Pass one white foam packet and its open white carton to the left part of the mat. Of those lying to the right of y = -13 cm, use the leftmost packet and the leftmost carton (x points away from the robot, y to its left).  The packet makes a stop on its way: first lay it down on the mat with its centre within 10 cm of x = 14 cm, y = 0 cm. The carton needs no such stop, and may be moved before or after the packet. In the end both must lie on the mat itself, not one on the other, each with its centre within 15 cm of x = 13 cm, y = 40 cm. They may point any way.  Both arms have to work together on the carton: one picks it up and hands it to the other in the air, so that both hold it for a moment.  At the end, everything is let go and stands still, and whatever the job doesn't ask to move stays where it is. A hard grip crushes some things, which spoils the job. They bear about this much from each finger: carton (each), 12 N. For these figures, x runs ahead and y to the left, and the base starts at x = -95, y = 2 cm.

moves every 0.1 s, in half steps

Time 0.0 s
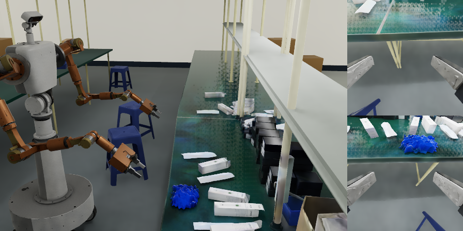C521 R464696583578561490489498401084e325672593 L474706810580559492490500401084e333676827 E500537

R490500523500498502500 L490494483500500504500 B500500496
R486494552500496502500 L480490464501500508500
R476494579500494504500 L471482441501498512500
R470496598501492508500 L462478428500498516500e512500481
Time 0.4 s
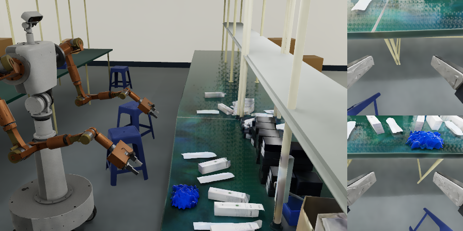C521 R460696590576564491490497401084e322673597 L470703804577564494491501400084e333676823 E500537

R464496613503492510500 L456470410500500518500e522496483
R459492621503492508500 L451466403502500520500
R457492623501490508500 L451466405502498520500
R457494625501490510500 L451468405502498520500e540490465
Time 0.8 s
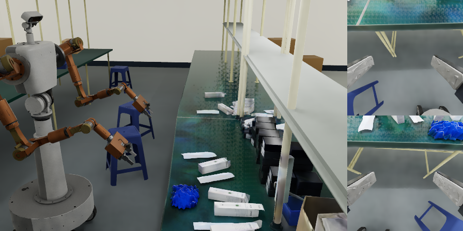C521 R450696614571570496496499400084e319674609 L460696784567574495493500400084e338675814 E500537

R459492623501490510500e496500537 L461472418500500516500e545488489
R457492625501490508500e499500526 L468476431501500512500
R457492623499490508500 L474484449501500510500
R457492623501490510500 L479488456499500508500e537490504
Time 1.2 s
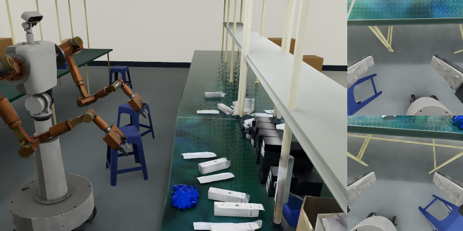C521 R438696642564577501503499400084e318674619 L452690768559581496494500400084e346673808 E500537

R459492623501490508500e513494529 L489494475e536490532
R461492619501490508500e522494514
R467490600499490506500
R473490587500492504500 L498504500e517494528
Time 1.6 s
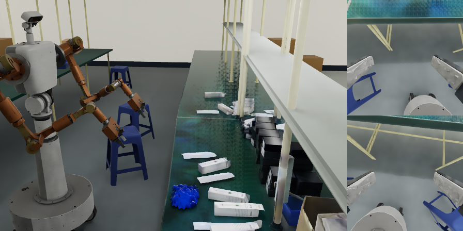C521 R429695664558581505509500400084e320673625 L452689766558582496494499400084e351672812 E500537

R478492573500494504500e528494503 L498504500e522492536
R484492558500496504500e538494484
R497492530
R504492514
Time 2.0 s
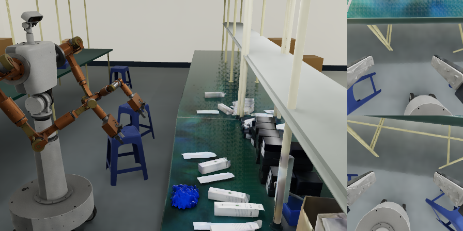C521 R426695673556583506511501401084e324672625 L452689766558582496494500400084e353671815 E500537

R503494508
R503494508
R502496504
hold
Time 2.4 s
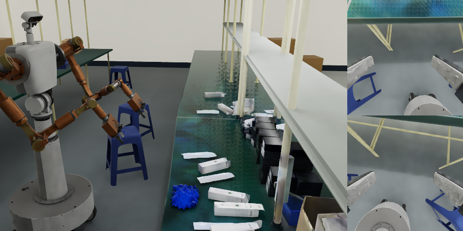C521 R426695674556583507511500401084e324672625 L452689766558582496494500400084e353671816 E500537

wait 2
B505500500
B510500500
B515500500
B518500500
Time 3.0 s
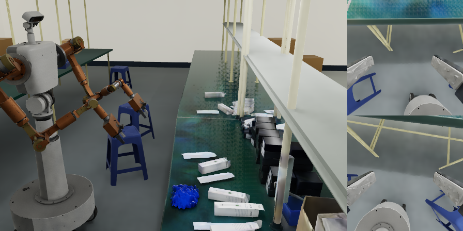C521 R428695673556583507511500401084e326672625 L454689766558582496494500400084e355671816 E500537

B519500500
B519500500
B518500500
B518500500
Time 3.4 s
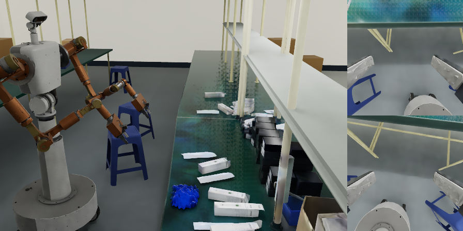C521 R433695673556583507511500401084e331672624 L458689765558582496494500400084e360671816 E500537

B518500500
B519500500
B519500500
B519500500
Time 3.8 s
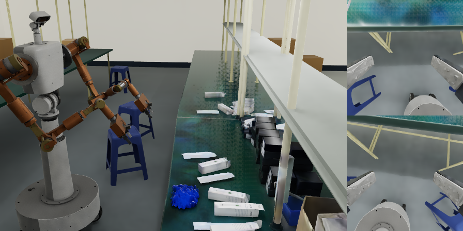C521 R438695672556583507511500401084e336672624 L464689765558582496494500400084e365671815 E500537

B519500500
B519500500
B519500500
B519500500
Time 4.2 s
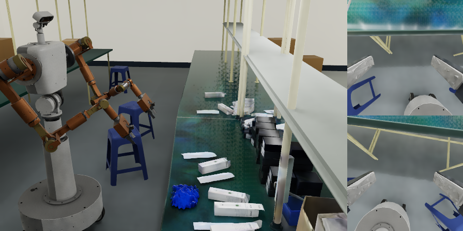C521 R443695672556583507511500401084e341672623 L469689764558582496494500400084e370671814 E500537

B519500500
B518500500
B518500500
B518500500
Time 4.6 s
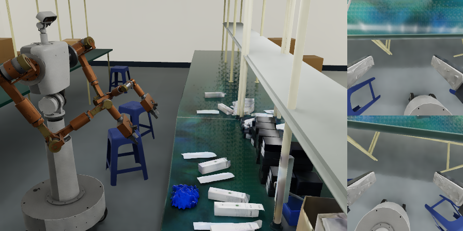C521 R448695671556583507511500401084e346672623 L473689764558582496494500400084e375671814 E500537

B519500500
B519500500
B519500500
B519500500
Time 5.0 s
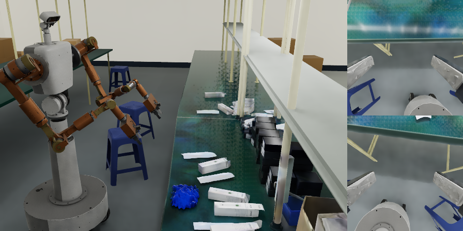C521 R453695671556583507511500401084e351672622 L478689763558582496494500400084e380671813 E500537

B519500500
B519500500
B519500500
B519500500
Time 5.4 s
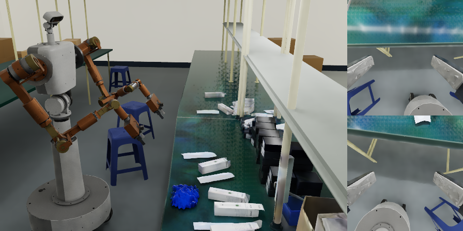C521 R458695670556583507511500401084e356672622 L483689763558582496494500400084e385671813 E500537

B519500500
B519500500
B518500500
B518500500
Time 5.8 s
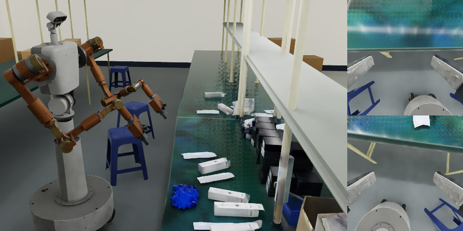C521 R463695670556583507511500401084e361672621 L488689762558582496494500400084e390671812 E500537

B518500500
B519500500
B519500500
B519500500
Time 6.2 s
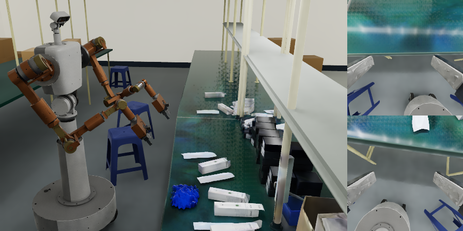C521 R467695669556583507511500401084e365672621 L493689762558582496494500400084e394671812 E500537

B519500500
B519500500
B519500500
B519501500
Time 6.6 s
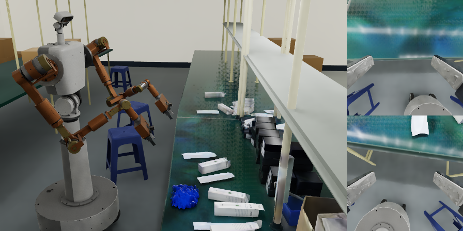C521 R473695668556583507511500401084e371672620 L498689761558582496494500400084e400671811 E500537

B519501500
B518500500
B518500500
B518500500
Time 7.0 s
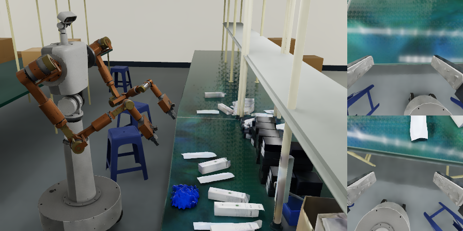C521 R477695668556583507511500401084e375672619 L503689761558582496494500400084e404671811 E500537

B519501500
B519501500
B519501500
B519501500
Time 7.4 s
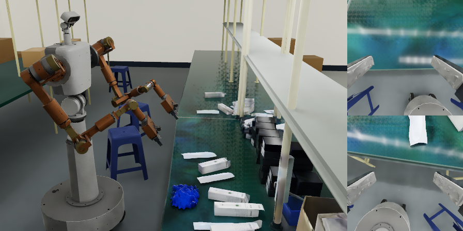C521 R483695667556583507511500401084e381672619 L508689760558582496494500400084e410671810 E500537

B519500500
B519500500
B519501500
B519501500
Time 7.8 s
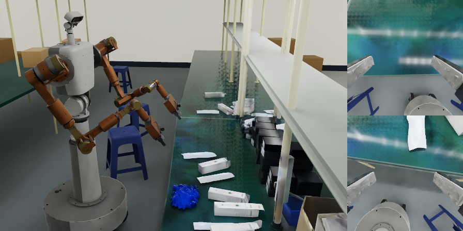C521 R487695667556583507511500401084e385672618 L513689759558582496494500400084e414671810 E500537

B519501500
B519501500
B519500500
B518500500
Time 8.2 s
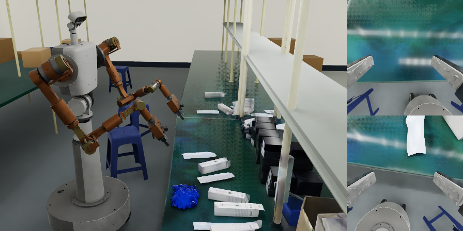C521 R492695666556583507511500401084e390672618 L518689759558582496494500400084e419671809 E500537

B518501500
B518501500
B519501500
B519501500
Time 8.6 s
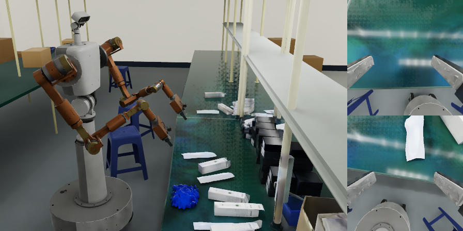C521 R498695666556583507511500401084e395672617 L523689758558582496494500400084e424671809 E500537

B519500500
B519500500
B519501500
B519501500
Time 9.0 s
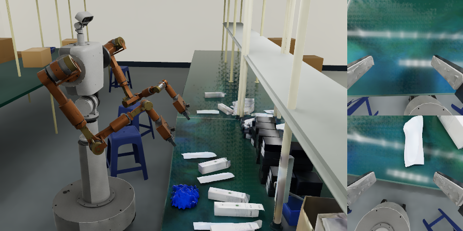C521 R503695665556583507511500401084e400672617 L528689758558582496494500400084e430671808 E500537

B519501500
B519501500
B519500500
B519501500
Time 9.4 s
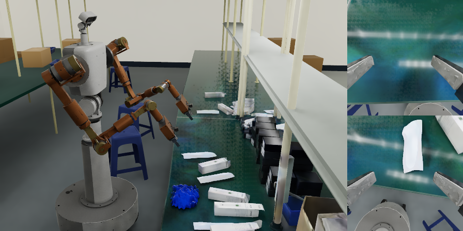C521 R507695665556583507511500401084e405672616 L532689757558582496494500400084e434671808 E500537

B519501500
B518501500
B518501500
B518500500
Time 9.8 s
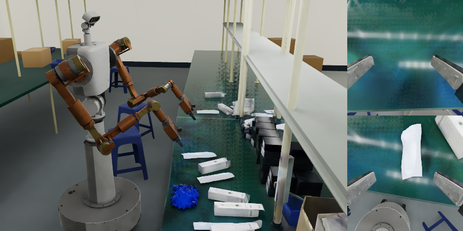C521 R512695664556583507511500401084e410672616 L537689757558582496494500400084e439671807 E500537

B519500500
B519501500
B519501500
B519501500
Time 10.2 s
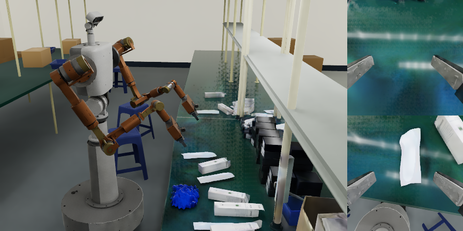C521 R517695664556583507511500401084e415672615 L543689756558582496494500400084e444671806 E500537

B519501500
B519500500
B519500500
B514501500
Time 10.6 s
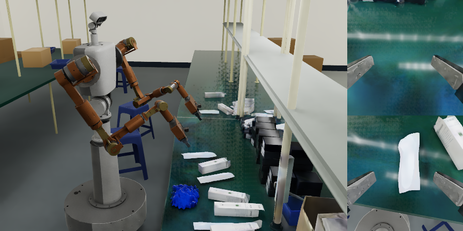C521 R522695663556583507511500401084e420672615 L547689756558582496494500400084e449671806 E500537

B509501500
hold
hold
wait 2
R514514500
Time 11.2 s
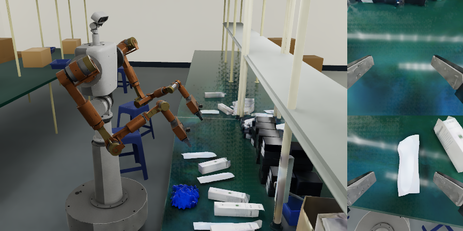C521 R524695663556583507511500401084e422672614 L549689756558582496494500400084e451671806 E500537

R528526501
R540540502e539494468
R549552503e548492462
R546552499
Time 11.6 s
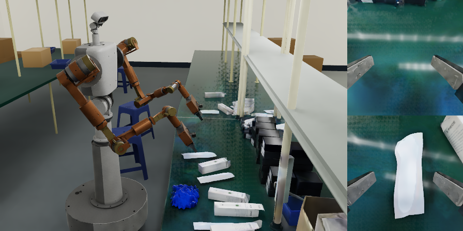C521 R533704663556583506511500401084e429671610 L549689756558582496494500400084e451671806 E500537

R538548502
R525536503
R514522502e524494479
R508514501e523494475
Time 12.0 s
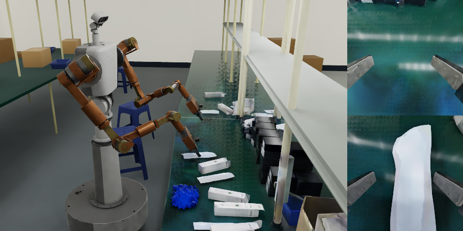C521 R538711665556583507511501401084e433670608 L549689756558582496494500400084e451671806 E500537

R508508499
R504504500498500498460
R502500500498500498460
R500500500500500500460
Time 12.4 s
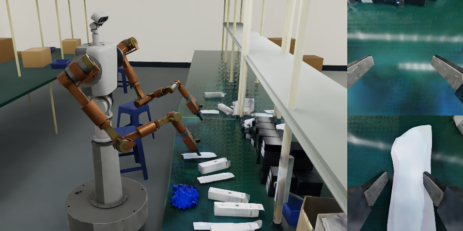C521 R539712664557582506511500401043e434669607 L549689756558582496494500400084e451671806 E500537

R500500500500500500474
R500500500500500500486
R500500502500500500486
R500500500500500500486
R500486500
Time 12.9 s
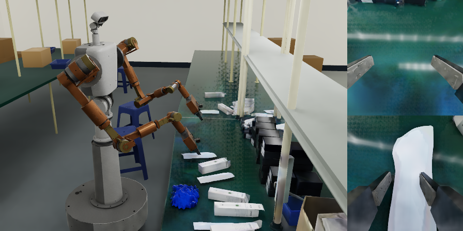C521 R539712664556582506511499401037e434669607 L549689756558582496494500400084e451671806 E500537

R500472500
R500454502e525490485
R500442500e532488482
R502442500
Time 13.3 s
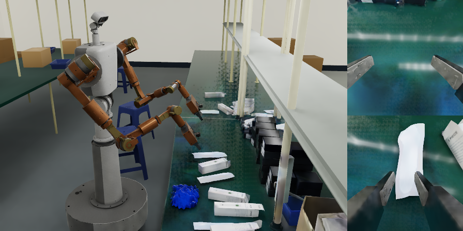C521 R539702665557582506511499401026e438667605 L549689756558582496494500400084e451671806 E500537

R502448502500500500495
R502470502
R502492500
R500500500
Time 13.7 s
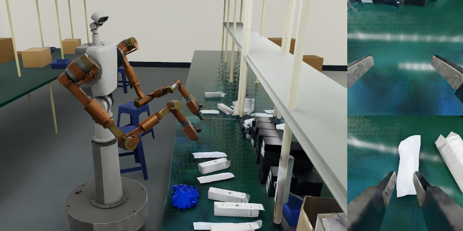C521 R539696664557582506511499401023e441666606 L549689756558582496494500400084e451671806 E500537

hold
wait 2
R500500500500500500540
R500500498500500500540
R500500500500500500540
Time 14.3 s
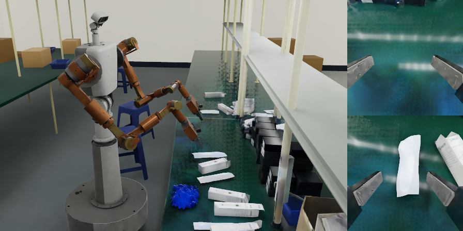C521 R539696664557582506511499401071e441666606 L549689756558582496494500400084e451671806 E500537

R500500500500500500521
R500500500500500500505
hold
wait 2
R514512500500502500500
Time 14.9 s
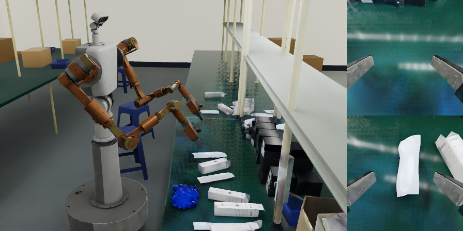C521 R539696664557582506511499401084e441666606 L549689756558582496494500400084e451671806 E500537

R528524499500506500500
R540538500500506500500
R549550503502504500500
R542550501e528484497
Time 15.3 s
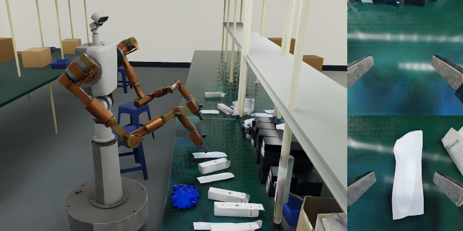C521 R548706664557582504507500400084e444664607 L549689756558582496494500400084e451671806 E500537

R534546502e528484495
R526532499
R514520500
R510512501
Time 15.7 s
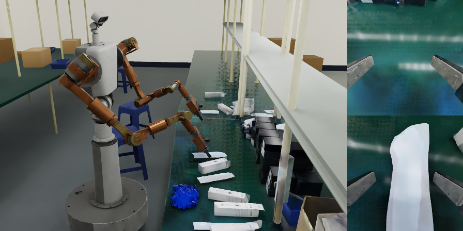C521 R553712665557582504507500400084e447663607 L549689756558582496494500400084e451671806 E500537

R506508501
R502504500500502500460
R500502500500502500460e509496493
R500502502500500500460e511496493
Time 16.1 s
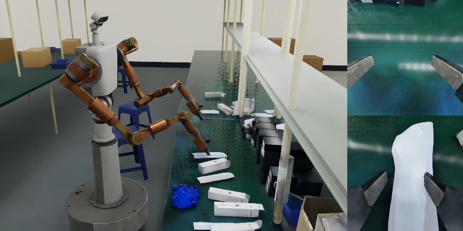C521 R553713665557582504506500400049e448662607 L549689756558582496494500400084e451671806 E500537

R502500500498498500474
R500500500500500500486
R500500500500500500486
R500500500500500500486
R500484500
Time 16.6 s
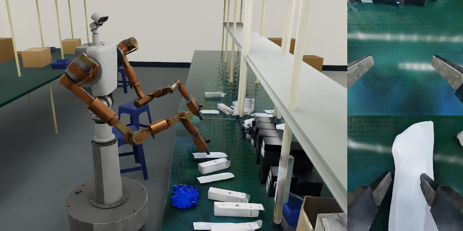C521 R553713665557582504507500400037e449662607 L549689756558582496494500400084e451671806 E500537

R500470500
R500456500
R502444500
R502444502
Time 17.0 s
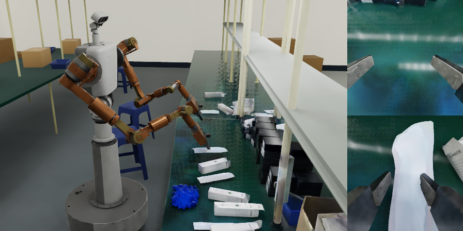C521 R553703665557582503506500400037e451660606 L549689756558582496494500400084e451671806 E500537

R500446502
R500470500e515490492
R502492500e511494493
hold
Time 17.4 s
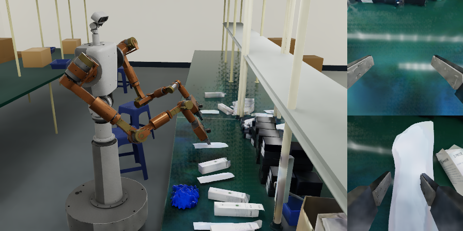C521 R554697665557582504506500400037e453659606 L549689756558582496494500400084e451671806 E500537

hold
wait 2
R500502518500502500490
R498502536500506500490
R497502561500510500490
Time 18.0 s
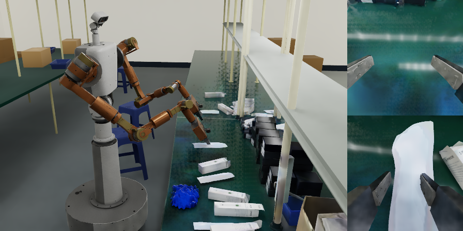C521 R553698669557582501502500400037e454657610 L549689755558582496494500400084e451671806 E500537

R497502579500512502490
R499522577500510500490
R498542573500510500490e511474559
R497552547500506500490e508482535
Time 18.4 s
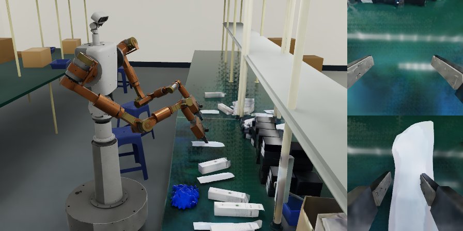C521 R553704685556583497494501400037e456653623 L549689755558582496494500400084e451671806 E500537

R500552522
R499538508
R498526502
R500516500
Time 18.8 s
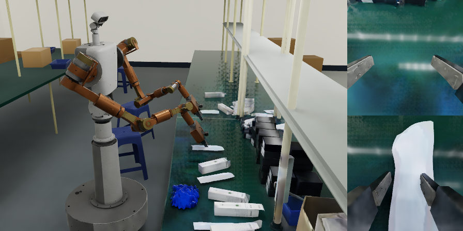C521 R553711687557582497494500400037e456653625 L549689756558582496494500400084e451671806 E500537

R500510500
R500506500500502500540e510494495
R500502500500502500540e510494495
R502500498500500500530
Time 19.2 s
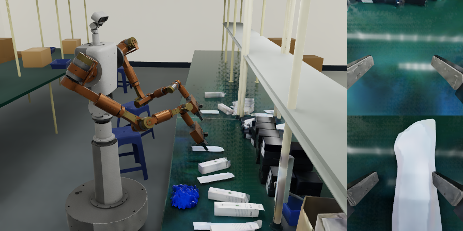C521 R552713687556583497494501400079e457652625 L549689756558582496494500400084e451671806 E500537

R502500498500500500508
hold
hold
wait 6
R500480500 L498502478
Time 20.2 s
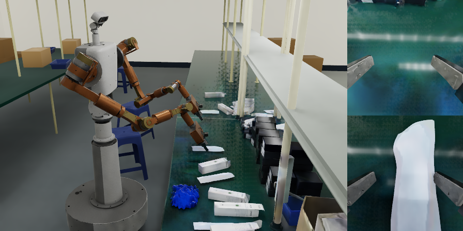C521 R553712687556582497493500400084e457652625 L549689755558582496494500400084e451671805 E500537

R498460500 L495504454
R498436486498496500500 L494504426e525490471
R497422472498494500500 L492506406e534484464
R493440434498486500500 L490508392
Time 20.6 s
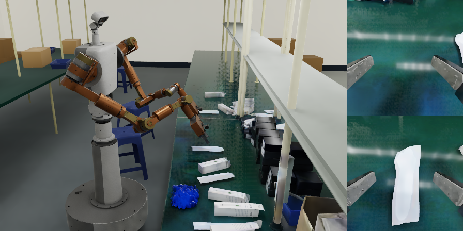C521 R553699685557582497496499400084e459652621 L548691742558582496494499400084e455669800 E500537

R489466399496478500500 L489508380
R485488383494476499482 L488506375e537474432
R484504373494476499482 L488506375500502500500e545466435
R485508375494476501494 L489506380
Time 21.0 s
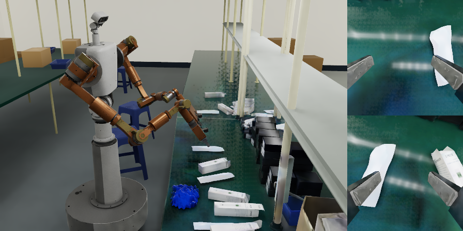C521 R549695658557582506518494402068e454658593 L545693713557582496494500400084e462663783 E500537

R484506375494476501500 L489506382
R485504379494478499500 L489504397e533460436
R486504385494480499500 L491502413e539458452
R489504401496482498500 L497500432
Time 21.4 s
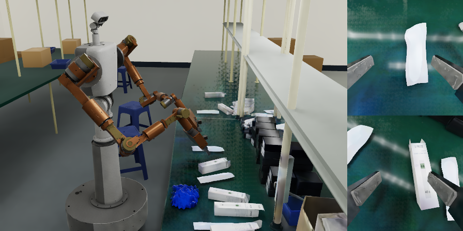C521 R546696636556582511533491406067e448659571 L543695694558582496494500400084e467657770 E500537

R490504413496484498500 L499502450
R493502432498488498500 L497500472e527476489
R492502449498490500500e476496460 L499500494e537480510
R495502472e486500483
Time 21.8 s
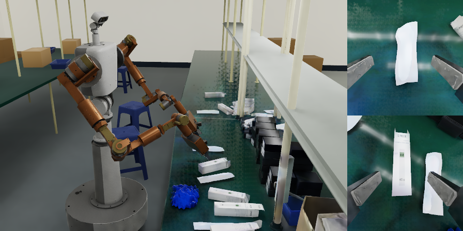C521 R544696620555582515542488410067e442657557 L543695687558582496493500400084e471652767 E500537

R499502494
hold
hold
R498520502 L508514499
R498542504502498500500 L518528498
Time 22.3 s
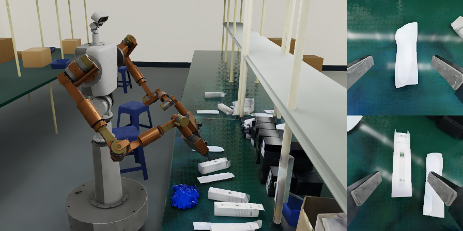C521 R545698621556581516543489410067e441658557 L544697686558582496493500400084e472652767 E500537

R505558506 L528544497502500500500e527480503
R511564505 L534554494e532476500
R511548505 L534548498
R509530505 L530544497
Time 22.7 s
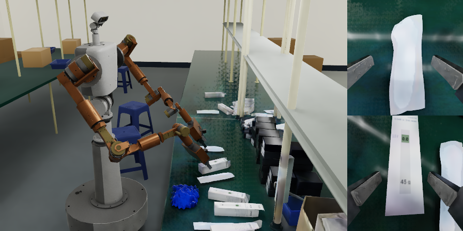C521 R546709622555582517543490410067e439660559 L551708686558582496493501400084e476648766 E500537

R506516503 L520532498
R502510502 L512518497e523482504
R500506500 L508512499500502500500e527480507
L508506501
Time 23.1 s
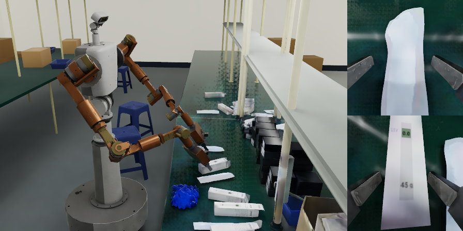C521 R547711622555582517543490410067e439660560 L553711684558582496492500400084e479646766 E500537

R500500500500500500471 L506502501500500500460
R500500500500500500471 L502500500500500502460
R500500500500500500491 L500500500500500500460
L500500500500500500474
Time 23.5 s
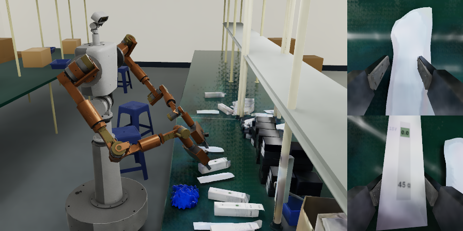C521 R547711622555582517543490410041e439660560 L554712685557582496492501400037e479645766 E500537

L500500500500500500485
L500500500500500500485
L500502500500500500485
R500486500 L500486500
R500470500 L500470500
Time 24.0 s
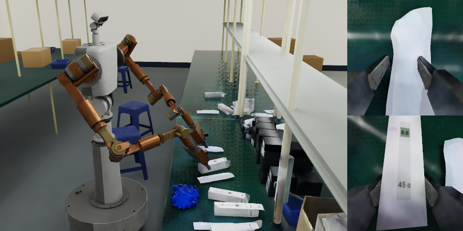C521 R546710622555582517544489411041e439660559 L553710685557582496492501400037e480645766 E500537

R500454500 L502454500e532478513
R502442498 L502444500e538470514
R502444500 L504442502
R502448500 L502448500
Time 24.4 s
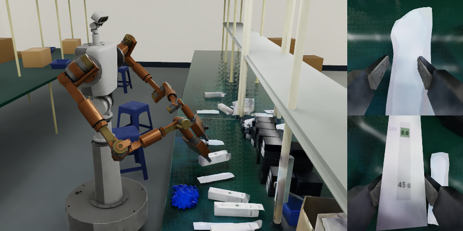C521 R547699622555582517544489411041e442658558 L553699685557582496492501400037e486641768 E500537

R502470500 L500472500
R502492500e497504506 L500492500e510490503
Re495506507 Le508492501
hold
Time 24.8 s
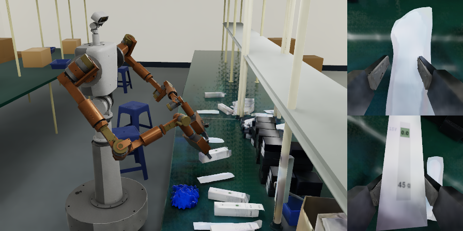C521 R547695622555581517544489411041e443657559 L553697685557582496492500400037e487639769 E500537

hold
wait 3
R496500515500490500500 L504500522500506500490
R493498531500482500500 L509500547500510500490
R491498545500476500500 L515502575500516500490
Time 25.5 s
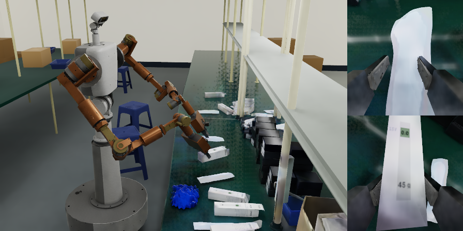C521 R545696626553582522552489415040e444657559 L554696691557582492485500401037e490641778 E500537

R490496555500470500500 L519504596500520500490
R489494566500464500500 L521504610500522500490
R489492576500458500500 L522504622502524500490
R487494578500456500500 L526504632502524500490
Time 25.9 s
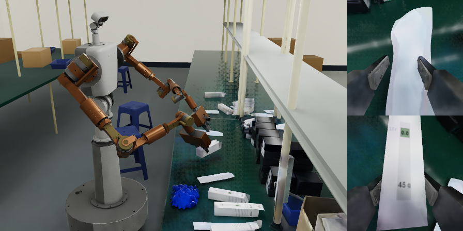C521 R543695641545582536574489434040e448655561 L559696713555582482467501406037e492643806 E500537

R487494578502456500500 L523504626500524502490
R487492578502458500500 L525502628500524500490
R487492580500458500500 L525502626500526500490e473482632
R487492576500458500500 L523504626500526500490e470476624
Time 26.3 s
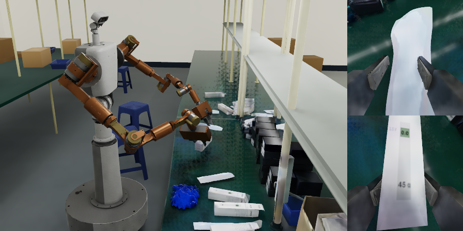C521 R540693658531581549592489462040e456652567 L564696739549582471448501415037e489638835 E500537

R487492574500460500500 L521504628500524500490
R489494564500466500500e530490549 L521502626500524502490
R490494555500470500500e524492548 L523502626500524500490
R491494545500476502500 L525500626500524500490
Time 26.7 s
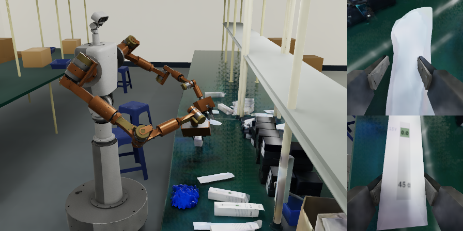C521 R538693671517582555598489486040e462649576 L568697765542582461431501427038e484628858 E500537

R494496537502480502500 L523500628500524500490
R496498521502490500500 L521514612500522500490e476468551
R499498506 L520532602500518502490e479492529
L509550563500510502490
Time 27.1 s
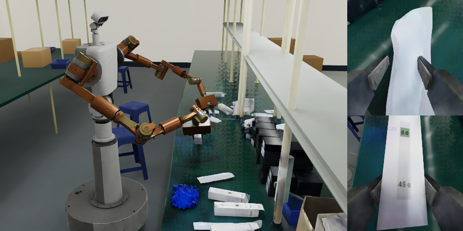C521 R537692675513581557599489493040e465648580 L572702789535582456421501439038e480621868 E500537

L503562530500504500490
L501550512
Re495508511 L498532500
Re493508513 L500518500
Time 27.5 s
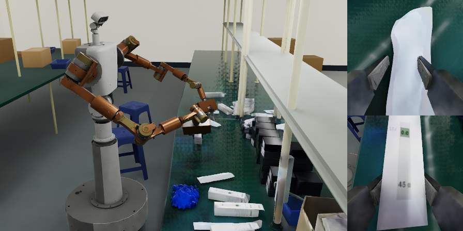C521 R537692675512581557599490493040e465649580 L572711792535582455420501441038e479625867 E500537

L500512500
L500506500500500500540
L500502500500500500540
L500500500500500500530
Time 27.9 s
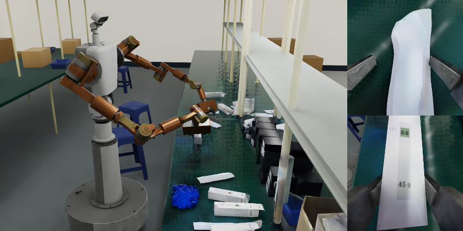C521 R537692675512581557599490493040e464649581 L573711791535582455420501440079e479625867 E500537

L500500500500500502507
hold
hold
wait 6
L498478500
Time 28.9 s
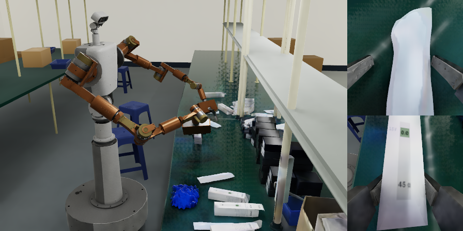C521 R537692675512581557599490493040e464649581 L572711791534583455420500440084e479624867 E500537

L498454500
L494428485500506498500
L486410469500510498500
L473420437502518496500
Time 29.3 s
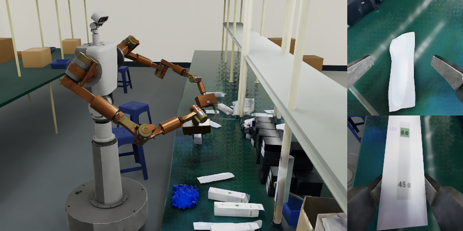C521 R537692675512581557599490493040e464649581 L570698788532582453417500444084e480619870 E500537

L459436408502528496500
L450454393502532496481e521514471
L449466387501532494481e524524459
L447472383501534494494
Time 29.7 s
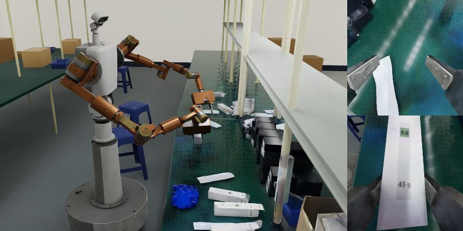C521 R537692676512581557599490493040e464649581 L558686764523582448406505466066e485620864 E500537

L447470385502534496500
L447468385500534496500
L449468383499534494500
L451472383499530494500e534522426
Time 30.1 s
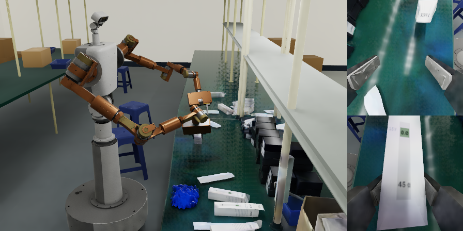C521 R537692676512581557599490493040e464649581 L547680739513582444401509491065e493622851 E500537

L452476381500528496500e533524416
L460484378500522498500
L470488379500514498500
L478494394500508498500
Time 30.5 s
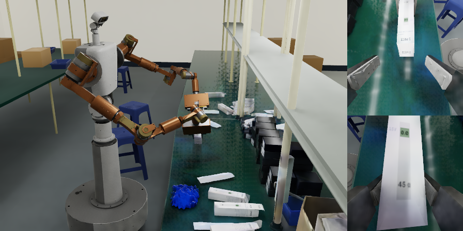C521 R537692676512581557599490493040e464649581 L539677716506581442401511505065e500625834 E500537

L486498409
L490502429e507516437
L492502447e502516449
L495500470
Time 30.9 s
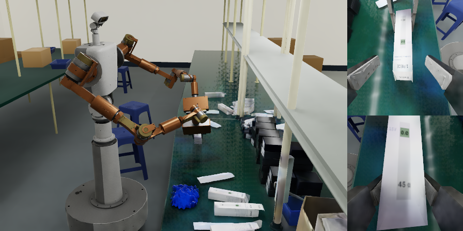C521 R537692675512581557599490493040e464649581 L537678700505581442401511506065e502628820 E500537

L499500492
hold
hold
hold
L503518494
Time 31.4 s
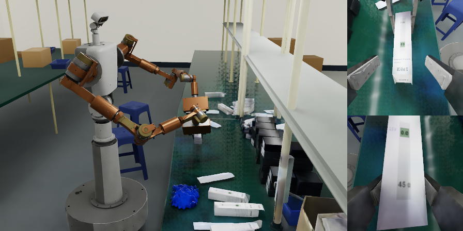C521 R537692675512581557599490493040e464649581 L537678699506581442401511506065e502628819 E500537

L504538485
L504550481
L506558479
L504544483
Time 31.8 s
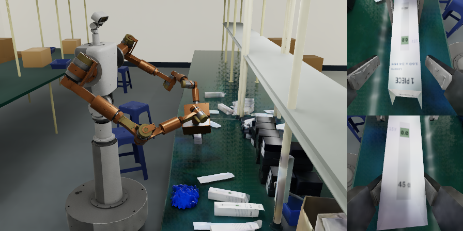C521 R537692675512581557599490493040e464649581 L539687695506581442401511506065e501631815 E500537

L503528490
L501516492
L501510494
L502504498500500500473
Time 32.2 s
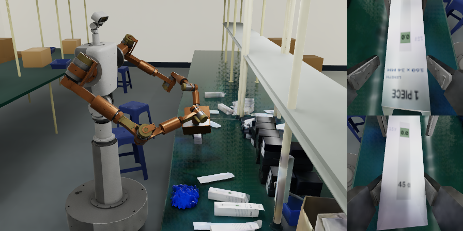C521 R537692675512581557599490493040e464649581 L539691694506581442401511506056e500633813 E500537

L500502500500500500473
L500502500500500500492
hold
hold
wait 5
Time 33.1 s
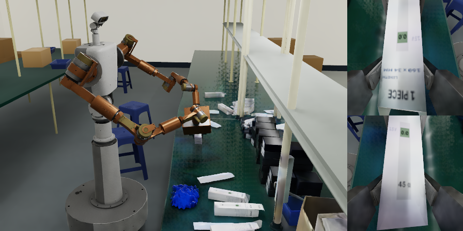C521 R537692675513581557599489493040e464649581 L539691693505581442401511506040e500633813 E500537

R502500500500500500530
R500500500500500500530
R500500500500500500511
hold
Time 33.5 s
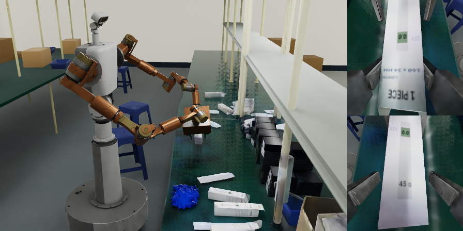C521 R537692675513581557599489493070e464649581 L539691694505581442401511506040e500633814 E500537

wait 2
R497484488 L503500524
R496470478 L505500546
R494452466 L509500578
R491440457 L511500599500498500500
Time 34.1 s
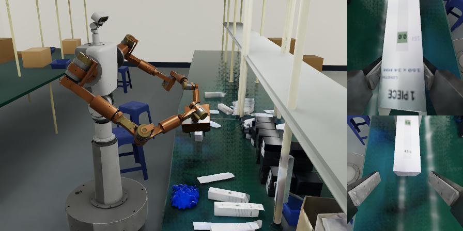C521 R535685670512581557599490493070e464648576 L541691705506581442401512507040e498633823 E500537

R493440457 L511504617500488500500
R493444458 L508508628500478500500
R494454466e500496486 L505510634500470500500e436518608
R497464474e499498494 L502512637502464502500e423522603
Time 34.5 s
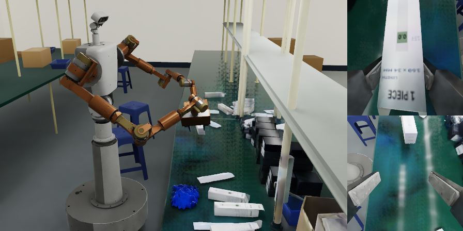C521 R534673662513581557599490493070e465645571 L542692728514581443401512492040e490634843 E500537

R499482488 L499514633502462502500
R500498496 L501514633500462500500
L501514635500460500500
L497514635502460500500
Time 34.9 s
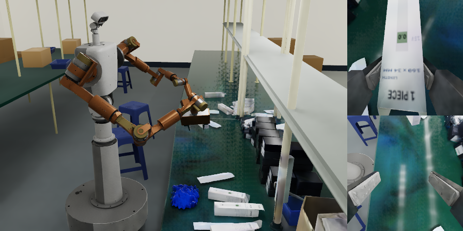C521 R533672661512581557599490493070e465645570 L543695760532581451409511459040e471635864 E500537

L498528625502464500500
L499538615502468500500
L497556577500480502500
Re497506510 L495572541500490502500e456530499
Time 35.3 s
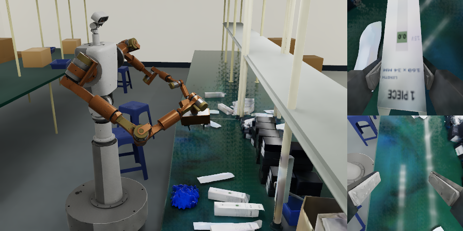C521 R534672661512581557599490494070e465645570 L544701780541581458419511443040e458635874 E500537

Re497508512 L498554516e473530489
L496538502
L500520500
L500512498
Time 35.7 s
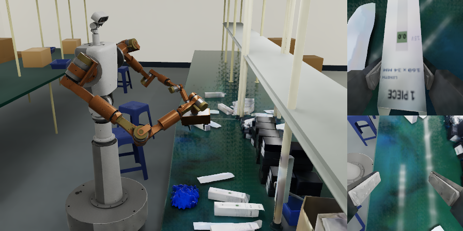C521 R534672661513581557599490493070e464646571 L543710782541581459420511441040e454640872 E500537

L500506500
hold
hold
hold
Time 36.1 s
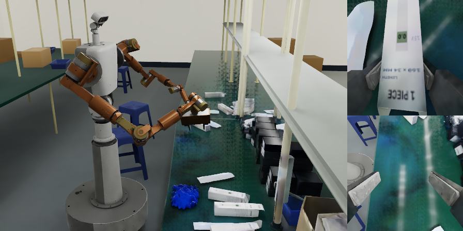C521 R534671661512581557599490493070e464646572 L543711782541581459420511441040e454640872 E500537

L500500500500500500525
L500500500500500500525
L500500500500500500507
hold
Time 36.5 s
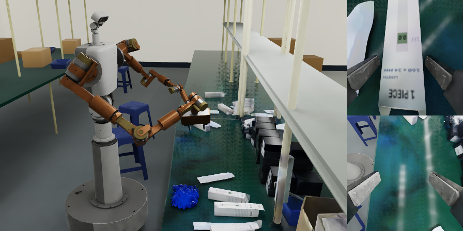C521 R534671661512581557599490493070e464646572 L543711782541581459420511441065e454640872 E500537

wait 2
L496482504
L491464509
L485444514
L482430516
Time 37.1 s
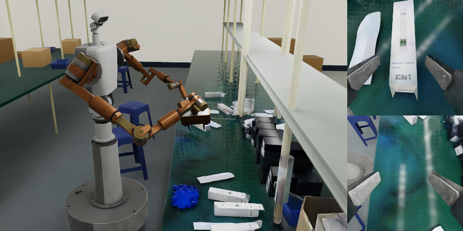C521 R534671661512581557599490493070e464646572 L541702784541581459420511441065e454636876 E500537

L482428516
L484430520
L486444518
L489454513
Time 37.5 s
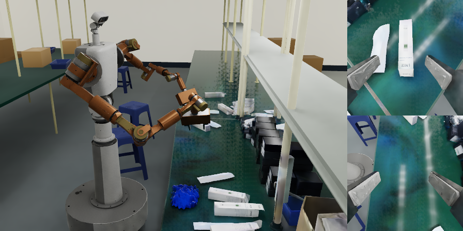C521 R534671661512581557599490493070e464646572 L538689787542581459420511441065e453629882 E500537

L495476507
L500494502e496506498
Le496508496
hold
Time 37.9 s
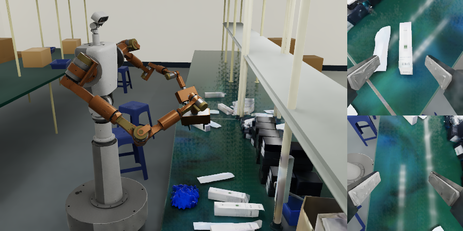C521 R534671661512581557599490493070e464646572 L537686788542581459420511441065e452629883 E500537

hold
hold
hold
hold
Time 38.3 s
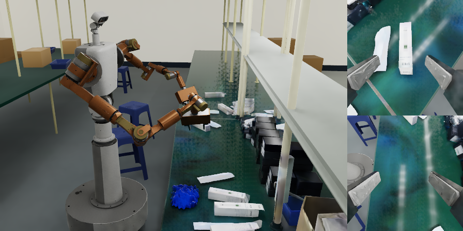C521 R534671661512581557599490493070e464646572 L537686788542581459420511441065e452629883 E500537

hold
hold
hold
hold
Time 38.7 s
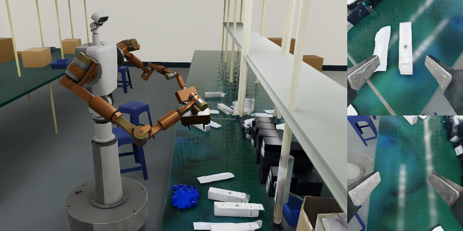C521 R534671661512581557599490493070e464646572 L537686788542581459420511441065e452629883 E500537

hold
hold
hold
hold
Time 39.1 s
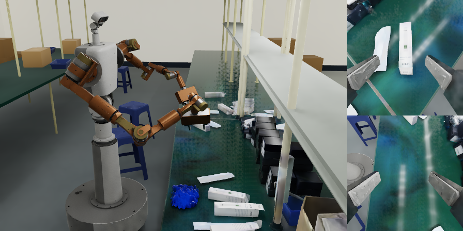C521 R534671661512581557599490493070e464646572 L537686788542581459420511441065e452629883 E500537

done
